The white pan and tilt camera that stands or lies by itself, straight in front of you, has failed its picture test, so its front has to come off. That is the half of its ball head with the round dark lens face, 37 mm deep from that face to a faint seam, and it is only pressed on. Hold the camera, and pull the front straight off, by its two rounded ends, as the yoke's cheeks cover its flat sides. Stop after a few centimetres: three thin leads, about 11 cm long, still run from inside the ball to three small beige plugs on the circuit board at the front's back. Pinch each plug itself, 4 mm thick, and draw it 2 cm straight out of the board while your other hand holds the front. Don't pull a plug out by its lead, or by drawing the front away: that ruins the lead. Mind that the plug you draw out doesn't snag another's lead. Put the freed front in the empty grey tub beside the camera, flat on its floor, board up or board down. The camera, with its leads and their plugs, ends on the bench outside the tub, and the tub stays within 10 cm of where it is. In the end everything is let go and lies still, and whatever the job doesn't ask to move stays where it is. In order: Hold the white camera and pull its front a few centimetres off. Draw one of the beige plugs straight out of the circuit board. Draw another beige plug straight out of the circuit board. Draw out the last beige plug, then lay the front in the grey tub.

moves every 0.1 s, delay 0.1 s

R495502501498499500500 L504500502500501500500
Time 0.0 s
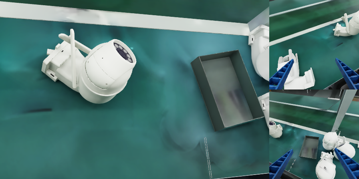C563 R653595294460557572588501548101e664573184 L450626271522558578596503471101e476602172

R490504502496497501500 L507501503501502499500
R472511506490493502500 L520502510502505498500e496492494
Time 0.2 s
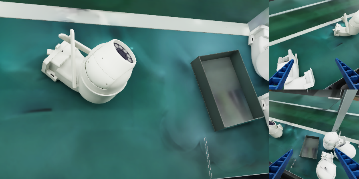C563 R652595295460558570587502549101e665572185 L451626271523558578595503470101e476602171

R456518510484490503500 L532503516503508497500e495492494
R445521513482487502500 L541506516503511497500
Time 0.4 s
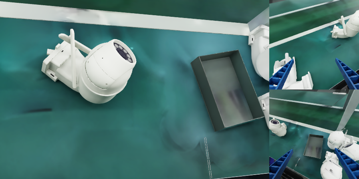C563 R645598296455563563585509552101e670568190 L455626274527556578594502467101e475601171

R441521514481487502500 L543506518504511496500
R438519515482487502500 L544505520505511496500
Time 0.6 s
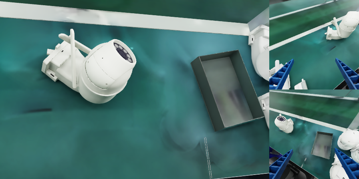C563 R633602299449570549580518557101e676561201 L464627277534554577591501459101e475602172

R439519515483488502500 L544505520505511496500e498506509
R440519515483489502500 L545506519505511496500e498506509
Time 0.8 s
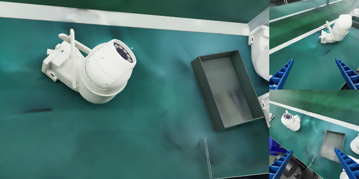C563 R620606302443574535574528561101e681553217 L473629281542550576588500452101e476604174

R442518516484490501500 L545507517505511496500
R443518517485491500500 L545507518505510496500
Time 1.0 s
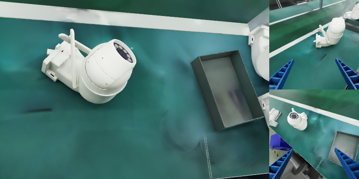C563 R607609306439576522569537563101e679541235 L482630285549546574583499445101e475605176

R445520516485492498500 L544507518505510495500
R447523515485493497500 L544507517505510495500
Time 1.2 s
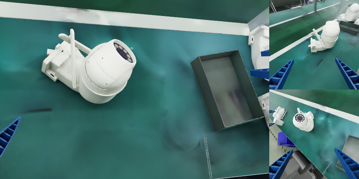C563 R591613310437578507564546562101e667527258 L494632289558540571578499437101e477609181

R443522515485493499500 L544508517505510496500
R441522514486494500500 L545509517505509496500
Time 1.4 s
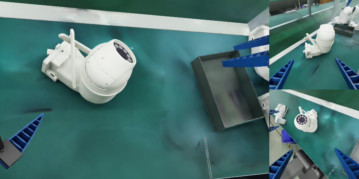C563 R580617314438578495561552560101e655525273 L503634293564536568573499432101e479612185

R440522514487494500500 L544509518504508496500
R443522512488495500500 L542509518503508496500e504510521
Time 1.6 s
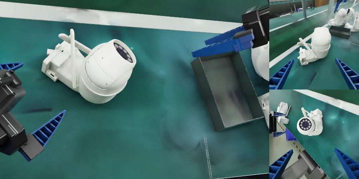C563 R567621317438577485559558557101e642529284 L512636296569533565569499428101e480615189

R445522511490496500500 L540509518504507497500e503508521
R458521506493497499500 L531508515502504498500
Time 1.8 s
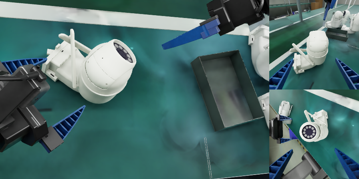C563 R559624319439576480557561555101e634534289 L518637299572530563566500425101e481617192

R468519501496498500500 L523506513501502499500
R483512499 L513503508
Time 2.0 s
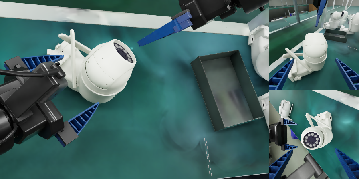C563 R549629320439576475556563554101e624540293 L525639303574528561564500423101e483618196

R492507498 L506501504
R497502500 L502501502e492498501
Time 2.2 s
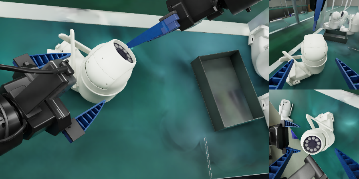C563 R548630320439575474556563553101e622542294 L526640303574528561564500423101e483618197

Re502505501 Le492497500
Re503505500
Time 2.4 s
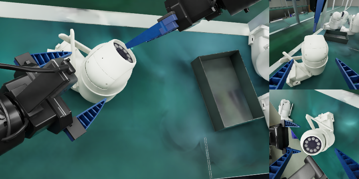C563 R547630320440575474556563553101e622542294 L526640304574528561564500423101e482618197

hold
hold
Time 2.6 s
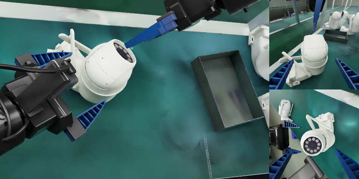C563 R547630320439575474556563553101e623543294 L526640304574528561564500423101e481618197

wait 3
R499503497 L502501502
R496505495 L505501504
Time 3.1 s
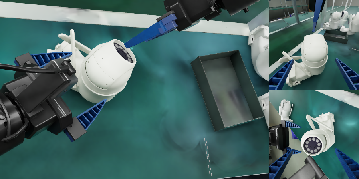C563 R547630319439575474556563553101e623543294 L526640304574528561564500423101e481618197

R490513491500501499500 L512503510
R485520488 L518505515500501500500
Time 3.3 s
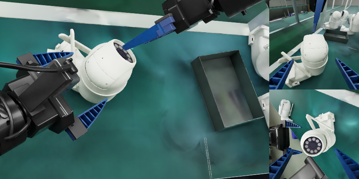C563 R545632319439575476557563553101e622544294 L528641305574529561564500423101e482619199

R486522486 L519505515e498503516
R487520489e496517502 L518504514e497501514
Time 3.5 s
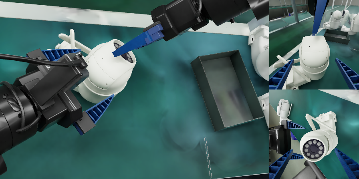C563 R542637316439576475557563553101e621546295 L532642309574528561564500423101e482619202

R490516492e499515502 L513504509
R490510493 L510502507
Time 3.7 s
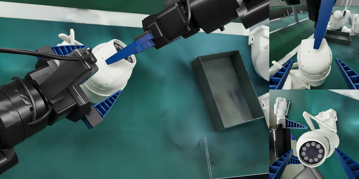C563 R540640314440576475557563553101e620548295 L535643311574529560563500422101e482620204

R494506497 L506501505
R497502499 L504500503
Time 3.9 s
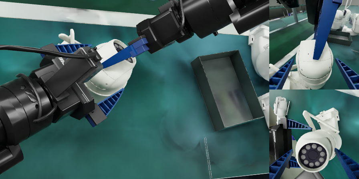C563 R539642313440576475557563553101e620550295 L536644311574529560563500422101e482620205

R498501500 L501499502e494498502
L501499501e494498501
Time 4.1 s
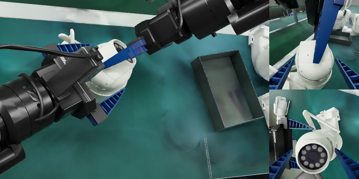C563 R539642313440576475557563552101e620550295 L536644312574529561563500422101e482620205

hold
hold
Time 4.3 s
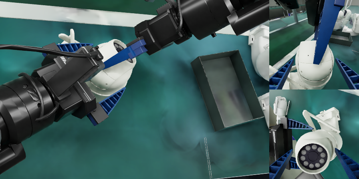C563 R539642313440576475557563552101e620550295 L536644312574529560563500422101e481620205

hold
hold
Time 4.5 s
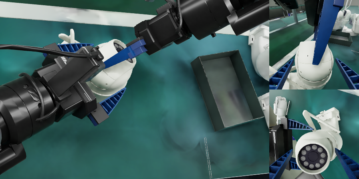C563 R539642313440576475557563553101e619550295 L537644312574528560563500422101e481620205

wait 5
R500500500500500500460 L500500500500500500460
R500500500500500500460 L500500500500500500460
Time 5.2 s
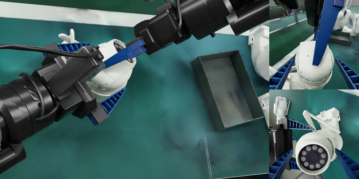C563 R539642313440576475557563553088e619550295 L536644312574528561563500422090e481620205

R500499500500500500460 L500500500500500500460
R500499500500500500460 L500500500500500500460
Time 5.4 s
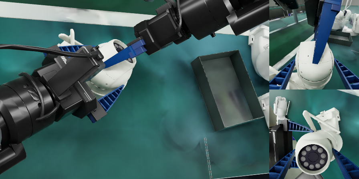C563 R539642313440576475557563553088e619550295 L536644312574528561563500422090e481620205

R500500500500500500460 L500500500500500500460
R500499500
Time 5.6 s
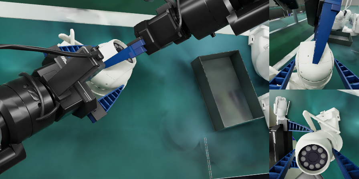C563 R539642313440576475557563553088e620550295 L536644312574528561563500422090e481620205

R501498501
R504494503
R506490505
R506488507
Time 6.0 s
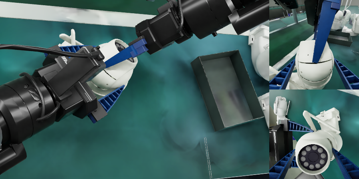C563 R540640314440576475557563553088e620549295 L537644312575528560563500422090e481620205

R505489506 Le494498501
R502493504e507502499 Le494498501
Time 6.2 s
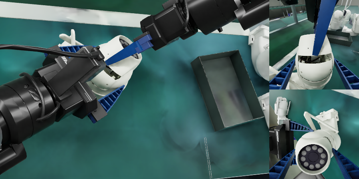C563 R541639315440576475557563553088e621549295 L537644312574528561563500422090e481619205

R500497502e505504500
hold
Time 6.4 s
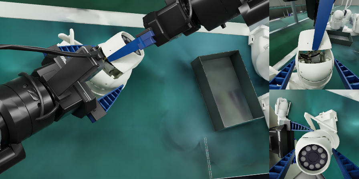C563 R541638315440576475557563553088e622549295 L536644312574529561563500422090e480619205

hold
hold
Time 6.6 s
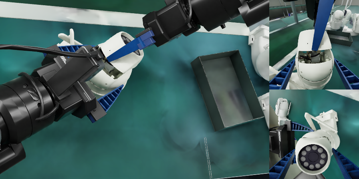C563 R541638315440576475557563553088e622549295 L536644312574529561563500422090e480619205

hold
hold
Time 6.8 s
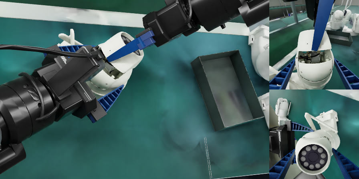C563 R541638315440576475557563553088e622549295 L536644312574529561563500422090e480619205

hold
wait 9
R502498501 L499499499500500500514
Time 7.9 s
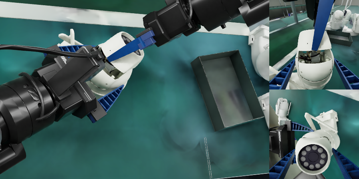C563 R541638315440576475557563553088e622549295 L536644312574529561563500422090e480619205

R503496502500500501490 L498499498500500500512
R504493506499504508490 L494495496500503501509
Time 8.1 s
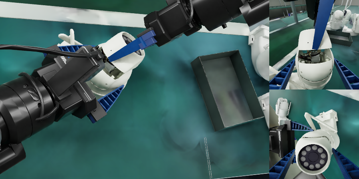C563 R542637316440576475557563553088e623549295 L536643312574528560563500422095e479619205

R506491508498507515490 L490493493499505503500
R510495508497511520490 L495489500498509507500
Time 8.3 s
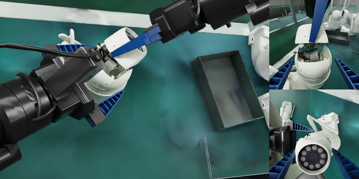C563 R543635318430568477552570550088e629552293 L535642310576530557560500420100e476618207

R508497506496513524490 L503488505497513510500
R508501504494514525490 L507488510497515511500
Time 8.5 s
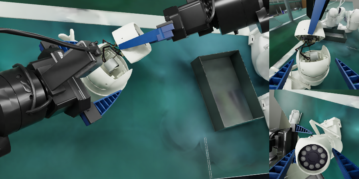C563 R543633319421558481545577546088e635557292 L535640310578535551554500416100e473616211

R508503504493514525490 L509490511496515511500
R508505504492514525490 L510489512497515511500
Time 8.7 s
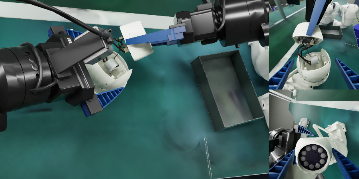C563 R545633320410541487533586539088e642567287 L537638312581543541545501411100e469613220

R508506504492514524490 L510489513497515511500
R507508502490514524490 L510489513497514511500
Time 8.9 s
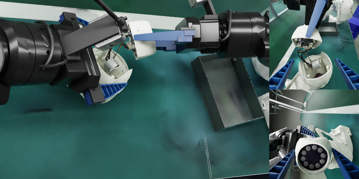C563 R547633322402519497517594531088e645580281 L539636314581552528532501405100e467609234

R507508502489514524490 L511488513497514510500
R508511501486513520490 L510489511497514510500e500466550
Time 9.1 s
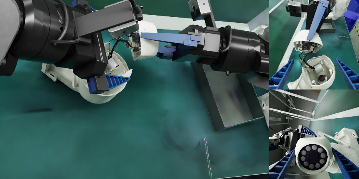C563 R548633322400505504506597525088e645587278 L541634316579557520524501403100e467605242

R509513500483511517490e485528486 L510489511497514510500e502462547
R507512499484506508490e492510496 L507494509498511508500
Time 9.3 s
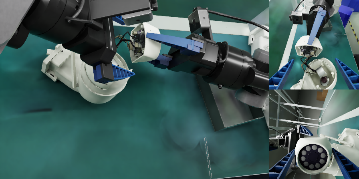C563 R550635323401491514493599514088e642595274 L543632318577563511514499401100e467599252

R504514495486500499490 L507495506498508506500
R502505499492499498490 L506499502498504503500
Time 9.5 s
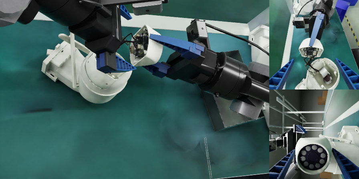C563 R551638322402490518490599502088e641596273 L544631320574567504507498400100e469593259

R500502500497499499490 L505499501e495486507
Re497494507 L502502499e492488503
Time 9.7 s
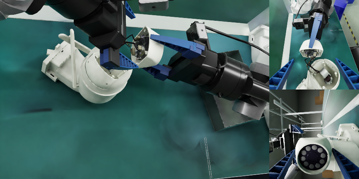C563 R552639323402492518491600498088e642596273 L546630320573568502505497400100e470591261

Re498494506 L497502501
R498500497
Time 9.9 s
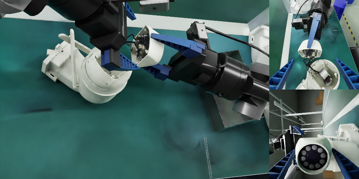C563 R552639323402491518491600497088e641595274 L546631320573568502505497400100e468589262

hold
hold
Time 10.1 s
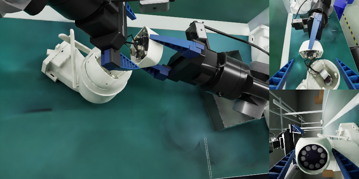C563 R552639322402492517491600498088e641595274 L546631320573568502505497400100e468589262

hold
hold
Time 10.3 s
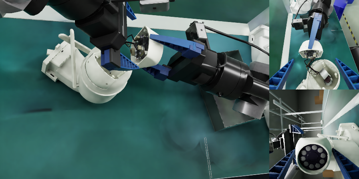C563 R552639322402492518491600497088e641595274 L546631320573568502505497400100e468589262

hold
hold
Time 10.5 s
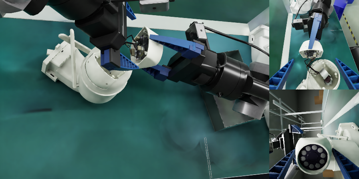C563 R552639322402492517491600497088e641594274 L546631320573568502505497400100e468589262

hold
hold
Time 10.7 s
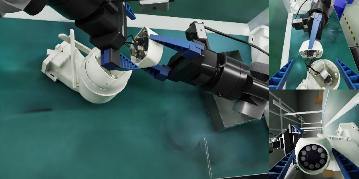C563 R552639322402492517491600497088e641594275 L546631320573568502505497400100e468589262

L500500500500500500460
L501501500500500500460
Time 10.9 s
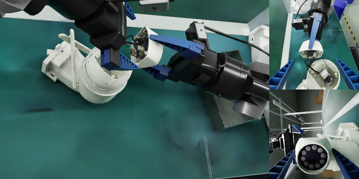C563 R552639322402492517491600497088e641594275 L546631320573568502505497400093e468589262

L502502500501500500460
L503504500501500500460e495492501
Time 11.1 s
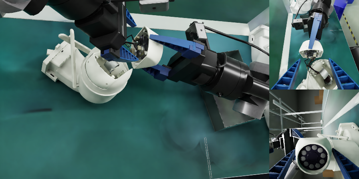C563 R552639322402492517491600497088e641594275 L546631320573568502505498400061e468589262

L506506498500500500466e495492502
L505508499500500501482
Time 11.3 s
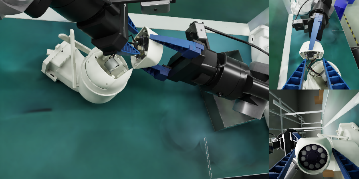C563 R552639322402492517491600497088e641594275 L547632320573568503505498400032e467588262

L508507499500500500495
L509507499
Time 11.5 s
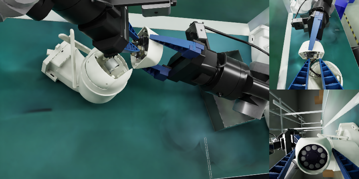C563 R552639322402492517491600497088e641594275 L548633320573568503505499400022e467587262

L506506498
L504504498
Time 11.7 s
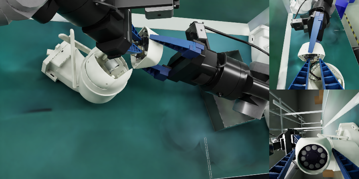C563 R552639322402492517491600497088e641594275 L549634320573568503505499400021e468588262

L502502499e499495503
L502501499e499495503
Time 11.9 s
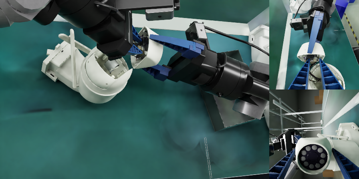C563 R552639322402492517491600497088e641594275 L550635320573568503505498400021e468588262

hold
hold
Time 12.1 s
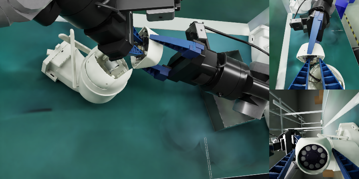C563 R552639322402492517491600497088e641594275 L550635320573568503505499400021e468587263

hold
L500501500500500500478
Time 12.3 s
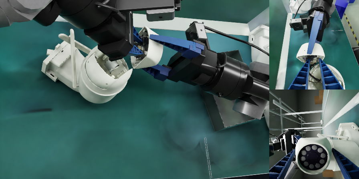C563 R552639322402492517491600497088e641594275 L550635320573568503505499400021e468587263

L500501500500500500478
L500500500500500500492
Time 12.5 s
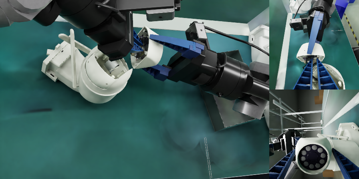C563 R552639322402492517491600497088e641594275 L550635320573568503505499400007e468587263

L500500500500500500494
L500500500500500500494
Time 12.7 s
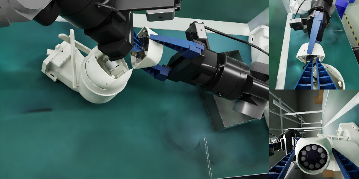C563 R552639322402492517491600497088e641594275 L550635320573568503505499400006e468587263

L500500500500500500494
hold
L499500500
L495500500
L491500500
L487500500
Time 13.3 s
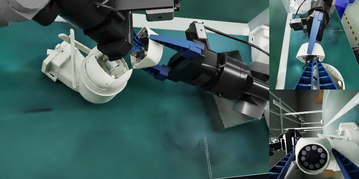C563 R551639322402492517491600497088e641594275 L549634320573568503505499400006e467587262

R501502501 L483500500
R502502502 L482501501
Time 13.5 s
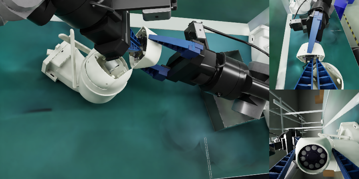C563 R551638322402491517490600497085e641594275 L547634320574567502504499400006e466587262

R503502502500501499460 L484501501e491492498
R503502502500501499460 L489501501e494492500
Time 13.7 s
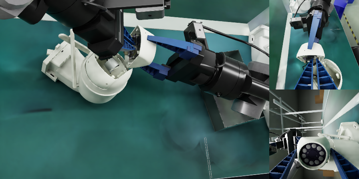C563 R550638322402491516490600497080e641594275 L545634319574567502504499400006e465586261

R504503503500501499460 L492502502
R503502502500501499460 L496502501
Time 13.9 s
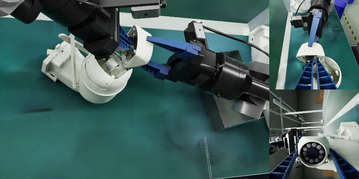C563 R551638322402491517491600497076e641594275 L544634319574568502505499400006e464585261

R503502502500501499460 L496501501
R503502502500501500460 L496501501
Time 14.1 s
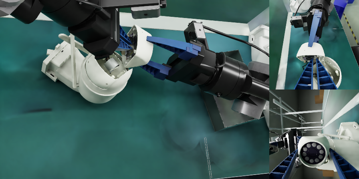C563 R551638322402491517491600497075e641594275 L544634319574568502505499400006e464585261

R503502502 L496501501
R503502502 L496501501
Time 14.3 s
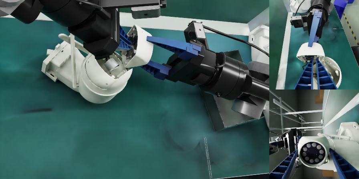C563 R551638322402491517491600498075e641594275 L544634319574568502505499400006e464585261

R503502502 L496501501
R503502502 L496501501
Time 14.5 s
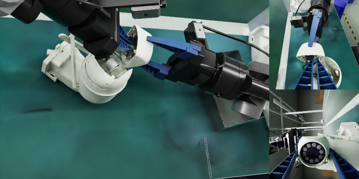C563 R551638322402491517491600498075e641594275 L544634320574568502505499400006e464585261

R503502502499501499524 L498502501
R503502502499501499524 L501502501
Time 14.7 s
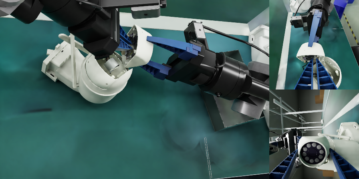C563 R551638322402491517491600498077e641594275 L544634320574568502505499400006e464585261

R503502501500500499519 L505501501
L509501501
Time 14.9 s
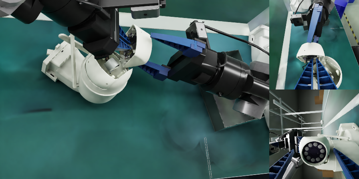C563 R552639323402492517491600498098e641594275 L544635320573568503505498400006e464585261

R498501499e495494507 L512500500
R497500499e495493509 L513500501
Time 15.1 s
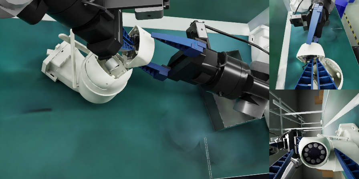C563 R552639323402492518491600497098e641594275 L546635320573568503505498400006e465585262

R497501498 L511500500
R498499500 L509499500
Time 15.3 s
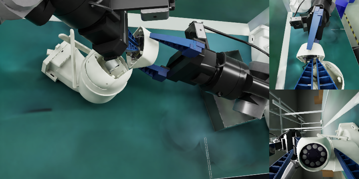C563 R551639322402492517492600497098e640593276 L548635320573568503505498400006e466585262

L505499500
L503499500
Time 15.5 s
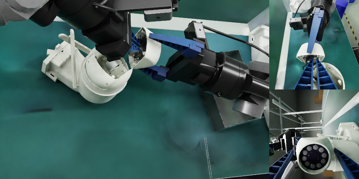C563 R551639322402492517492600497098e640593277 L549635320573569503505498400006e467585263

hold
hold
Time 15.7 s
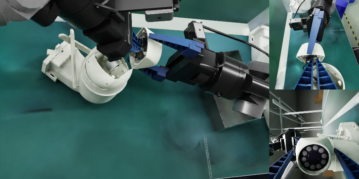C563 R551639322402492517492600497098e640593277 L549635320573568503505498400006e467585263

L502499500
hold
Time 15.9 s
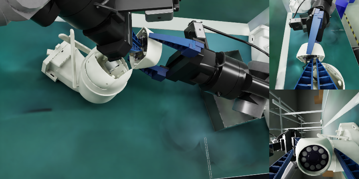C563 R551639322402492517492600497098e640593277 L549635320573568503505498400006e467585263

hold
hold
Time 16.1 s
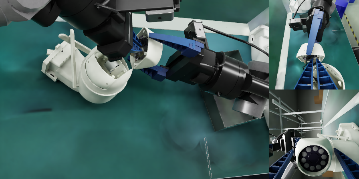C563 R551639322402492517492600497098e640592277 L550635320573568503505498400006e467585263

hold
R500500500500500500460
R499500500500500500460
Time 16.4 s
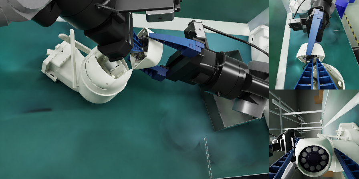C563 R551639322402492517492600497089e640592277 L550635320573568503505499400006e467585263

R499499500500500501460
R499500500500500501460
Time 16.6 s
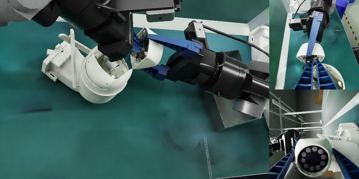C563 R551639322402492517492600498089e640592277 L550635320573568503505499400006e467585263

R499500500499500500460 L499500500
L498500500
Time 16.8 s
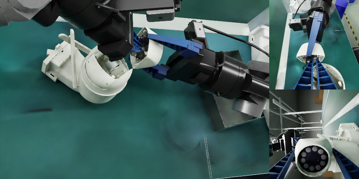C563 R551639322402492517492600498089e640593277 L550635320573568503505499400006e467585263

L495500500
Re496495505 L491499500
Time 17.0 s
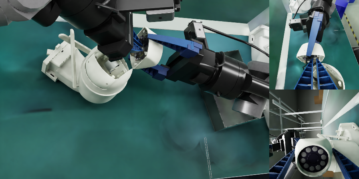C563 R550639322402492517492600497089e639592277 L549635320573568503505499400006e467585263

Re496495506 L487499500
R501502500 L483500500
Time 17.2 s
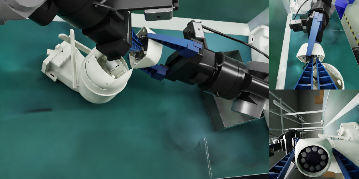C563 R550638322402491516491600497089e639592278 L548634320574568502505499400006e466585262

R503502501 L482501501
R505503502 L483501501
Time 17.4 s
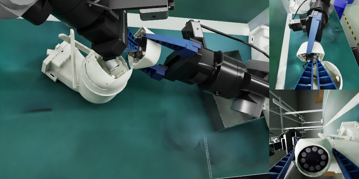C563 R550638322402492516491600497089e639591278 L546634320573568503505499400006e465585262

R502502501 L492501499
L496501500
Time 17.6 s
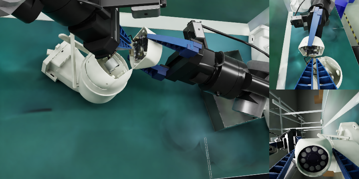C563 R550639322402492517492600497089e639591278 L544634320573568503505499400006e464585261

L498501500
L498501499
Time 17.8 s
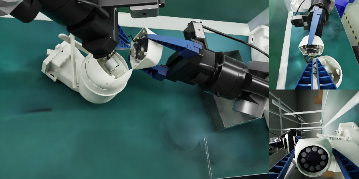C563 R551639322402492517492600497089e639591278 L543634320573568503505499400006e464585261

L498500499
hold
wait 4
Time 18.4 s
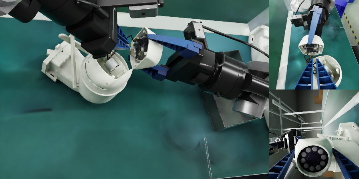C563 R551639322402492517492600497089e639591278 L543634320573568503505499400006e464585261

hold
L500500502500500500514
L501499504500501500509
L505498509500501500505
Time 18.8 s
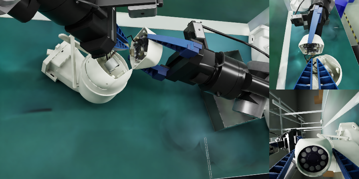C563 R550639322402492517492600497089e639591278 L542634320573569502505499400015e464584262

L509496514
L512501512500500501500
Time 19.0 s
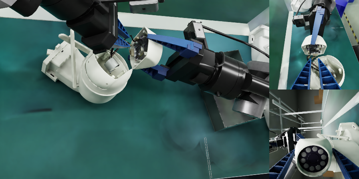C563 R550639322402492517492600497089e639591278 L544634323573568502504499400015e466584264

L514506510
L512508505
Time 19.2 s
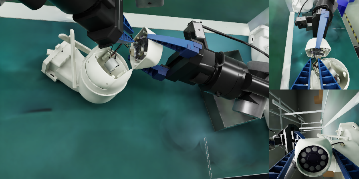C563 R550639322402492517492600497089e639591278 L546635325572569502505498400015e469584265

L510507503
L506505501e503497504
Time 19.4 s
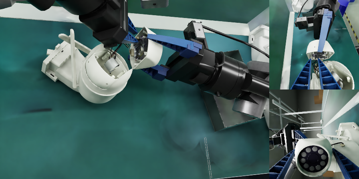C563 R550639322402492517492600497089e639591278 L548636326572569502505498400015e470584266

L504503500e501495503
hold
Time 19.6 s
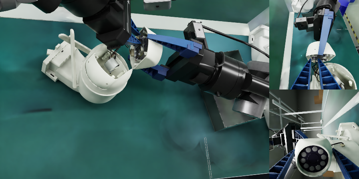C563 R550639322402492517492600497089e639591278 L549637326572569502505498400015e471584267

hold
hold
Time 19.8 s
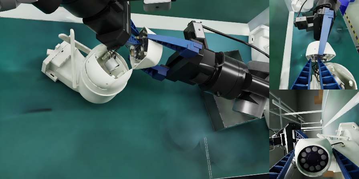C563 R550639322402492517492600497089e639591278 L549637326572569502505498400015e471583267

hold
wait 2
L500500501500500500485
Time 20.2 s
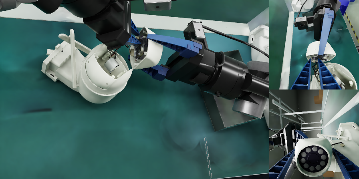C563 R550639322402492517492600497089e639591278 L549637326572569502505499400015e471583267

L500500501500500500485
hold
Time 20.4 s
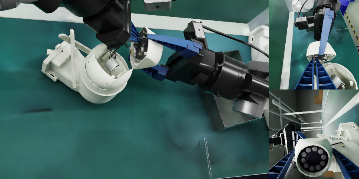C563 R550639322402492517492600497089e639591278 L549637326572569502504499400003e471583267

hold
hold
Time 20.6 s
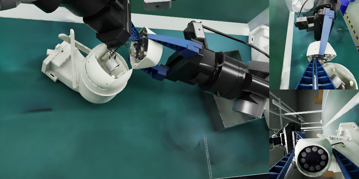C563 R550639322402492517492600497089e639591278 L549637326572569502505499400002e471583267

hold
L499500499
L498500499
L495500499
L491500499
L487499500
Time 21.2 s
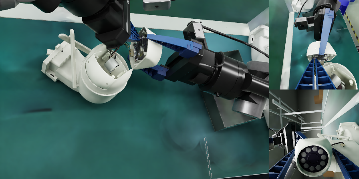C563 R550639322402492517491600497089e639591278 L549636326573569502504499400002e470583267

R502500501 L483499501
R503501502 L482500501
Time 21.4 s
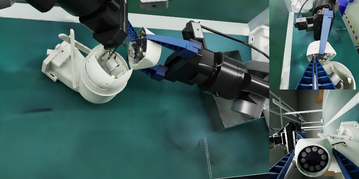C563 R550639322402492516491600497089e639591278 L547636325573569502504499400002e470583266

R502501501 L487500500
L494499500
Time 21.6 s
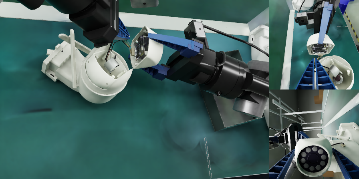C563 R551639322402492517492600497089e639591278 L543636326572569502504499400002e468582266

L498499500
hold
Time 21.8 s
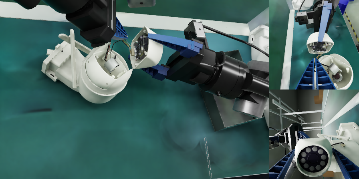C563 R551639322402492517492600497089e639591278 L542636326572569502504499400002e468582265

hold
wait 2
L500500499500500500523
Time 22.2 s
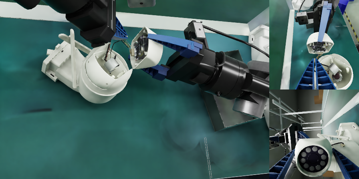C563 R551639322402492517492600497089e639591278 L542636325572569502504499400002e468582265

L501501497500500500523
L504505493500500500515
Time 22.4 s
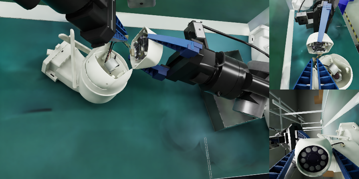C563 R551639322402492517492600497089e639591278 L542636325572569502504499400015e467583265

L507508489
L510512490
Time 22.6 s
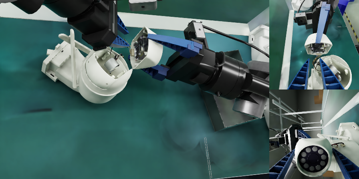C563 R551639322402492517492600497089e639591278 L544637324573569502504499400024e467583264

L511513493
L511512495
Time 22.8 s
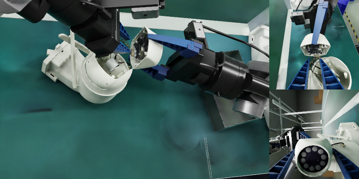C563 R551639322402492517492600497089e639591278 L545639322572569503505499400024e467585263

L510509497
L506506499
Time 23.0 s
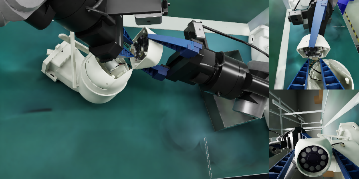C563 R551639322402492517492600497089e639591278 L548641321572569502504499400024e468586263

L503504500
L502502500
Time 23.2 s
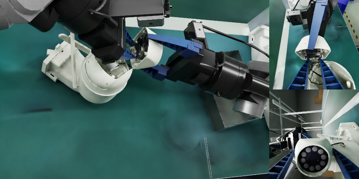C563 R551639322402492517492600497089e639591278 L548642321572569502504499400024e468586264

L502502499
L501501499
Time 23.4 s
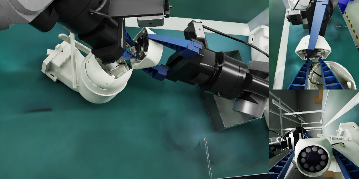C563 R551639322402492517492600497089e639591278 L549642321572569502504499400024e468586264

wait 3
L501502499500500500476
L502502499500500500476
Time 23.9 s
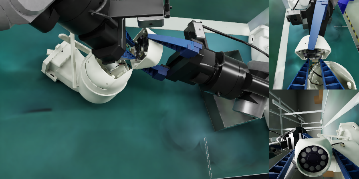C563 R551639322402492517492600497089e639591278 L549642321572569502504499400013e468586264

L501501499500500500488
L500501499500500500487
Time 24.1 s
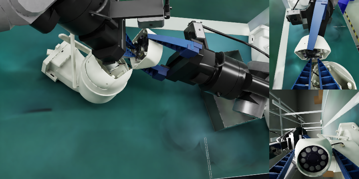C563 R551639322402493517492600497089e639591278 L549643321572569502504499400013e468587263

L496500499500500500487
L493500500
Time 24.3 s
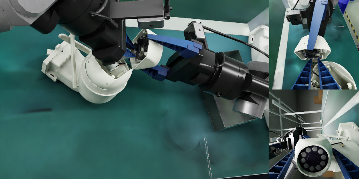C563 R551639322402493517492600497089e639591278 L549643321572569502504499400013e468587263

L488499500
L484499500
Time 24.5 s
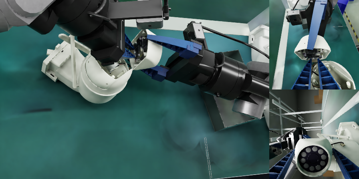C563 R550639322402492517491600497089e639591278 L548642321573568502504499400013e468586263

R502501502 L482500501
R504502503 L482502502
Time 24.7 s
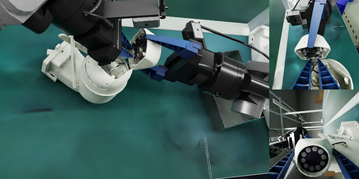C563 R550638322402492516491600497089e639591278 L546642320573569502504499400013e467586262

R501501501 L492500501
L496499501
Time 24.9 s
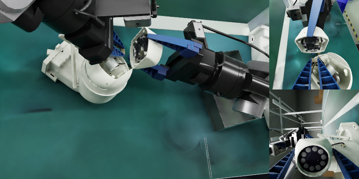C563 R550639322402492517491600497089e639591278 L543643321572569502504499400013e466586262

L498499501
L498499500
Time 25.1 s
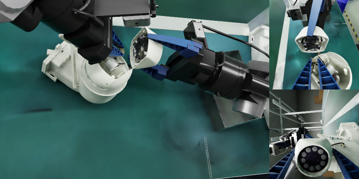C563 R550639322402492517491600497089e639591278 L543642321572569502504499400013e465586262

L498499500
L498499501
hold
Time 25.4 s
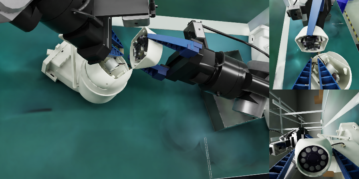C563 R550639322402492517492600497089e639591278 L542642321572569502504499400013e465586261

hold
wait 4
R506501500501500499490 L499498500500500500519
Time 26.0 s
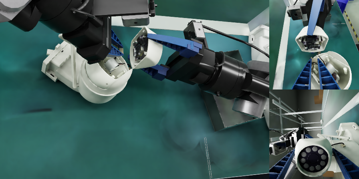C563 R550639322402492517492600497089e639591278 L542642321572569502504499400013e465586261

R512501500502499498490 L498496500500500500519
R523510498508494485490 L493488500500500500515
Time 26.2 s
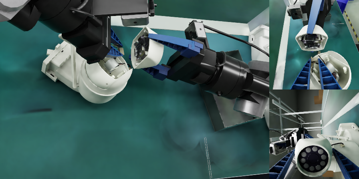C563 R552639322402493517492600498089e640590279 L542642321572569502505499400023e465585261

R531519498514489473490 L489480500
R537517503519485468490 L484471501
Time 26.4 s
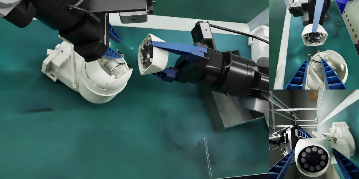C563 R557643321401507511507600504089e643585280 L540639320572569502505498400031e464584261

R537517502521481467490 L482467500
R541515504523479468490 L483471500
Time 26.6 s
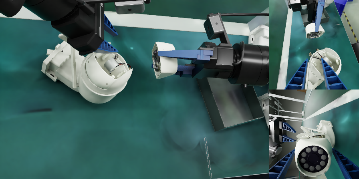C563 R567649321407536499534590525089e646573284 L535631320572569502505498400031e460580260

R544513505524478469490 L486476500
R549512507524477470490 L492486500
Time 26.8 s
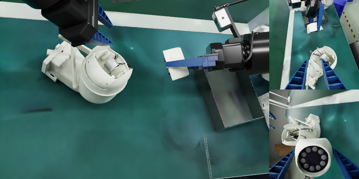C563 R577654321418557493548574547089e647563286 L532626320572569502505498400031e458578260

R552510507523476471490 L497492501
R557509508523475471490 L500498499e497491501
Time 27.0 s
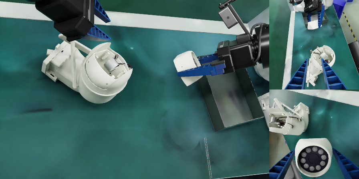C563 R586656322430571491552559562089e646556287 L531625321572569502505499400031e458576260

R560508509522474472490 Le497490501
R561508509521475475490
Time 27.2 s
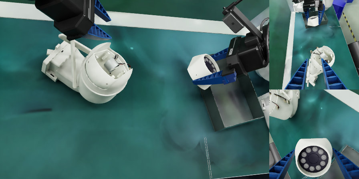C563 R602660324454588494546530583089e645547287 L531624321572569502505498400031e457575260

R561508508519475477490
R548509506513481483490
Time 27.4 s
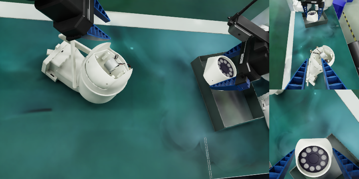C563 R612661325466594498537515592089e645543287 L531624320572569502505498400031e457574260

R534510505509487489490e503498498
R518509502505493494490e504503499
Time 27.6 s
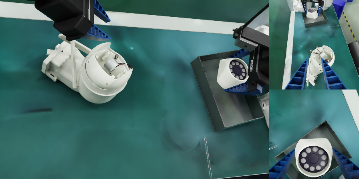C563 R622664327479598505523500597089e645541286 L531624320572569502505498400031e457574260

R506507499
R500503500 Le499493501
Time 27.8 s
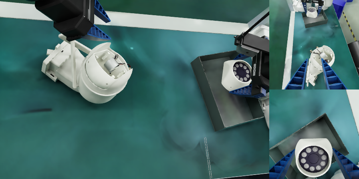C563 R624665326480598505522500597089e646542286 L531624320572569502505498400031e457574260

Le499493501
R499499502
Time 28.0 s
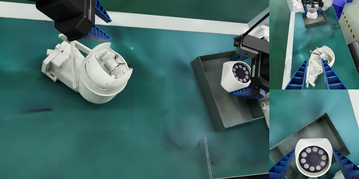C563 R624666326480598505523500597089e646542286 L531624320572569502504499400031e457573260

R499499502
hold
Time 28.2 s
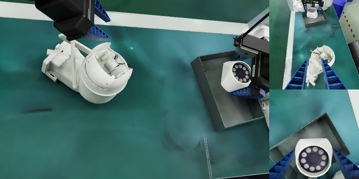C563 R624666326480598505523500597089e646542286 L531624321572569502504499400031e457573260

hold
hold
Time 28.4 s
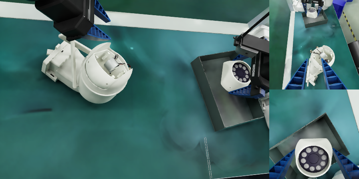C563 R624666327480598505522499597089e646542286 L531624320572569502504499400031e456573260

hold
hold
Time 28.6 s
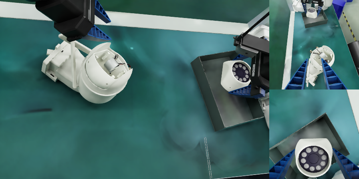C563 R624666327480598505522499597089e646542286 L531624320572569502505498400031e456573260

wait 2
R500505500
R500510500
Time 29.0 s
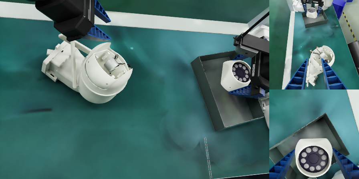C563 R624666327480598505522499598089e646542286 L531624320572569502505498400031e456573260

R500522498
R500530499
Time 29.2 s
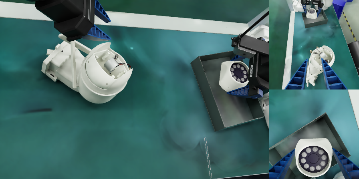C563 R624670328480598506522499598089e645546287 L531624320572569502505498400031e456572260

R501529497
R501524497
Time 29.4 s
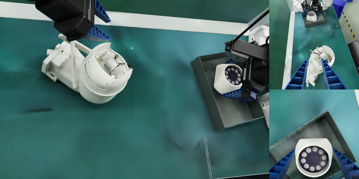C563 R624674327480598505521499598089e644549288 L531624320572569502505498400031e456572260

R501515498
R500508498
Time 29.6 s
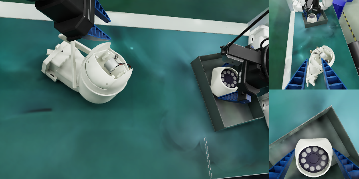C563 R624679327480598505522499598089e644553288 L531624320572569502505498400031e456572260

R500503500
hold
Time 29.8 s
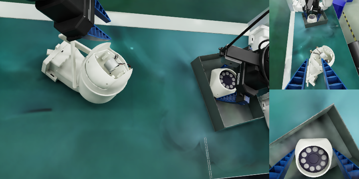C563 R624679327480598505522499598089e644554288 L531624320572569502504498400031e456572260

hold
hold
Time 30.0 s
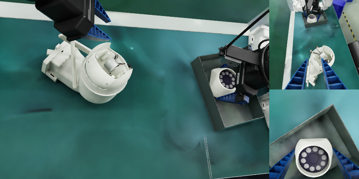C563 R624680327480598505522499598089e644554288 L531624320572569502505498400031e456572260

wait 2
R500500499500500500514
R500500500500500500512
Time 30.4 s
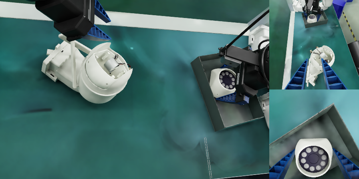C563 R624680327480598505522499598089e644554288 L531624320572569502504498400031e456572260

R501500500500500500509
hold
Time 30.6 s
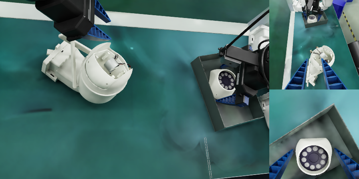C563 R624680327480598505522499598099e644554288 L531624320572569502504498400031e456572260

hold
hold
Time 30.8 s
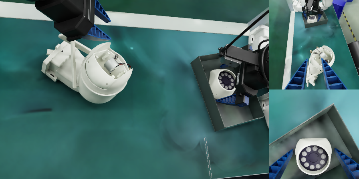C563 R624680327480598505522499598099e644554288 L531624320572569502504498400031e456572260

R500496499
R501492499
R502476501
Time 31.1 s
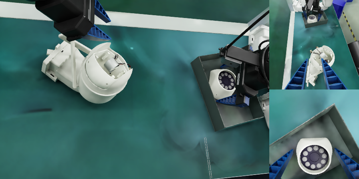C563 R624678327480598505522499598099e644552288 L531624320572569502504499400031e456572260

R504462501
R503452503
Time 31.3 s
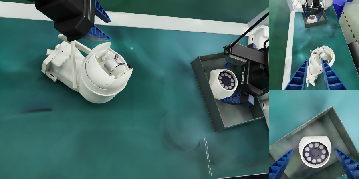C563 R624671326480598505522500598099e646547287 L531624320572569502504499400031e456572260

R503449502
R502463502
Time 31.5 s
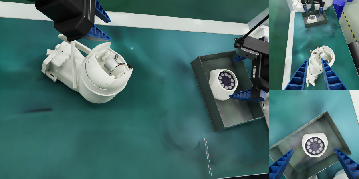C563 R625664326480598504522500597099e647541285 L531624320572569502504499400031e456572260

R502479503
R502492500
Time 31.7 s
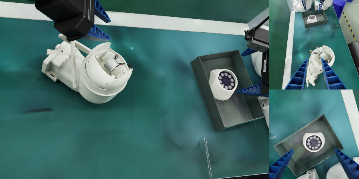C563 R625657326480598505522499598099e648536283 L531624320572569502504499400031e456572260

R501497501
hold
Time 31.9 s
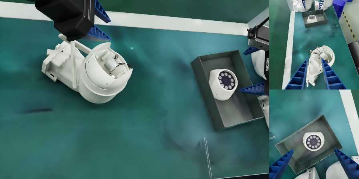C563 R625656326480598505522499598099e648535283 L531624320572569502504499400031e456572260

hold
hold
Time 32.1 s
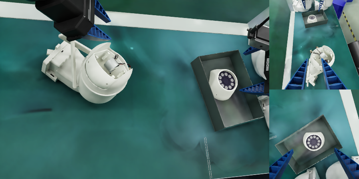C563 R625656326480598505522499598099e648535283 L531624320572569502504499400031e456572260

hold
hold
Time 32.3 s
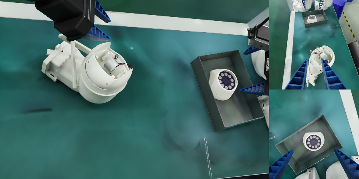C563 R625656327480598505522499598099e648535283 L531624320572569502504499400031e456572260

hold
hold
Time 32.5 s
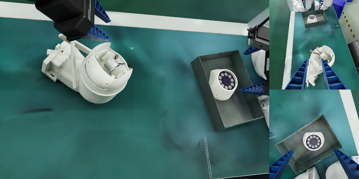C563 R625656327480598505522499598099e648534283 L531624320572569502504499400031e456572260

hold
hold
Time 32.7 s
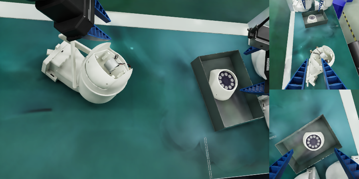C563 R626656327480598505522499598099e648534283 L531624320572569502504499400031e456572260

hold
hold
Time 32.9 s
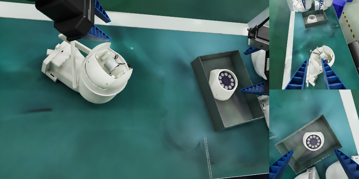C563 R626656327480598505522499598099e648534283 L531624320572569502504499400031e456572260

hold
hold
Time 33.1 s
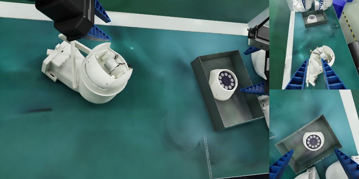C563 R626656327480598505522499598099e648534283 L531624320572569502504499400031e456572260

done
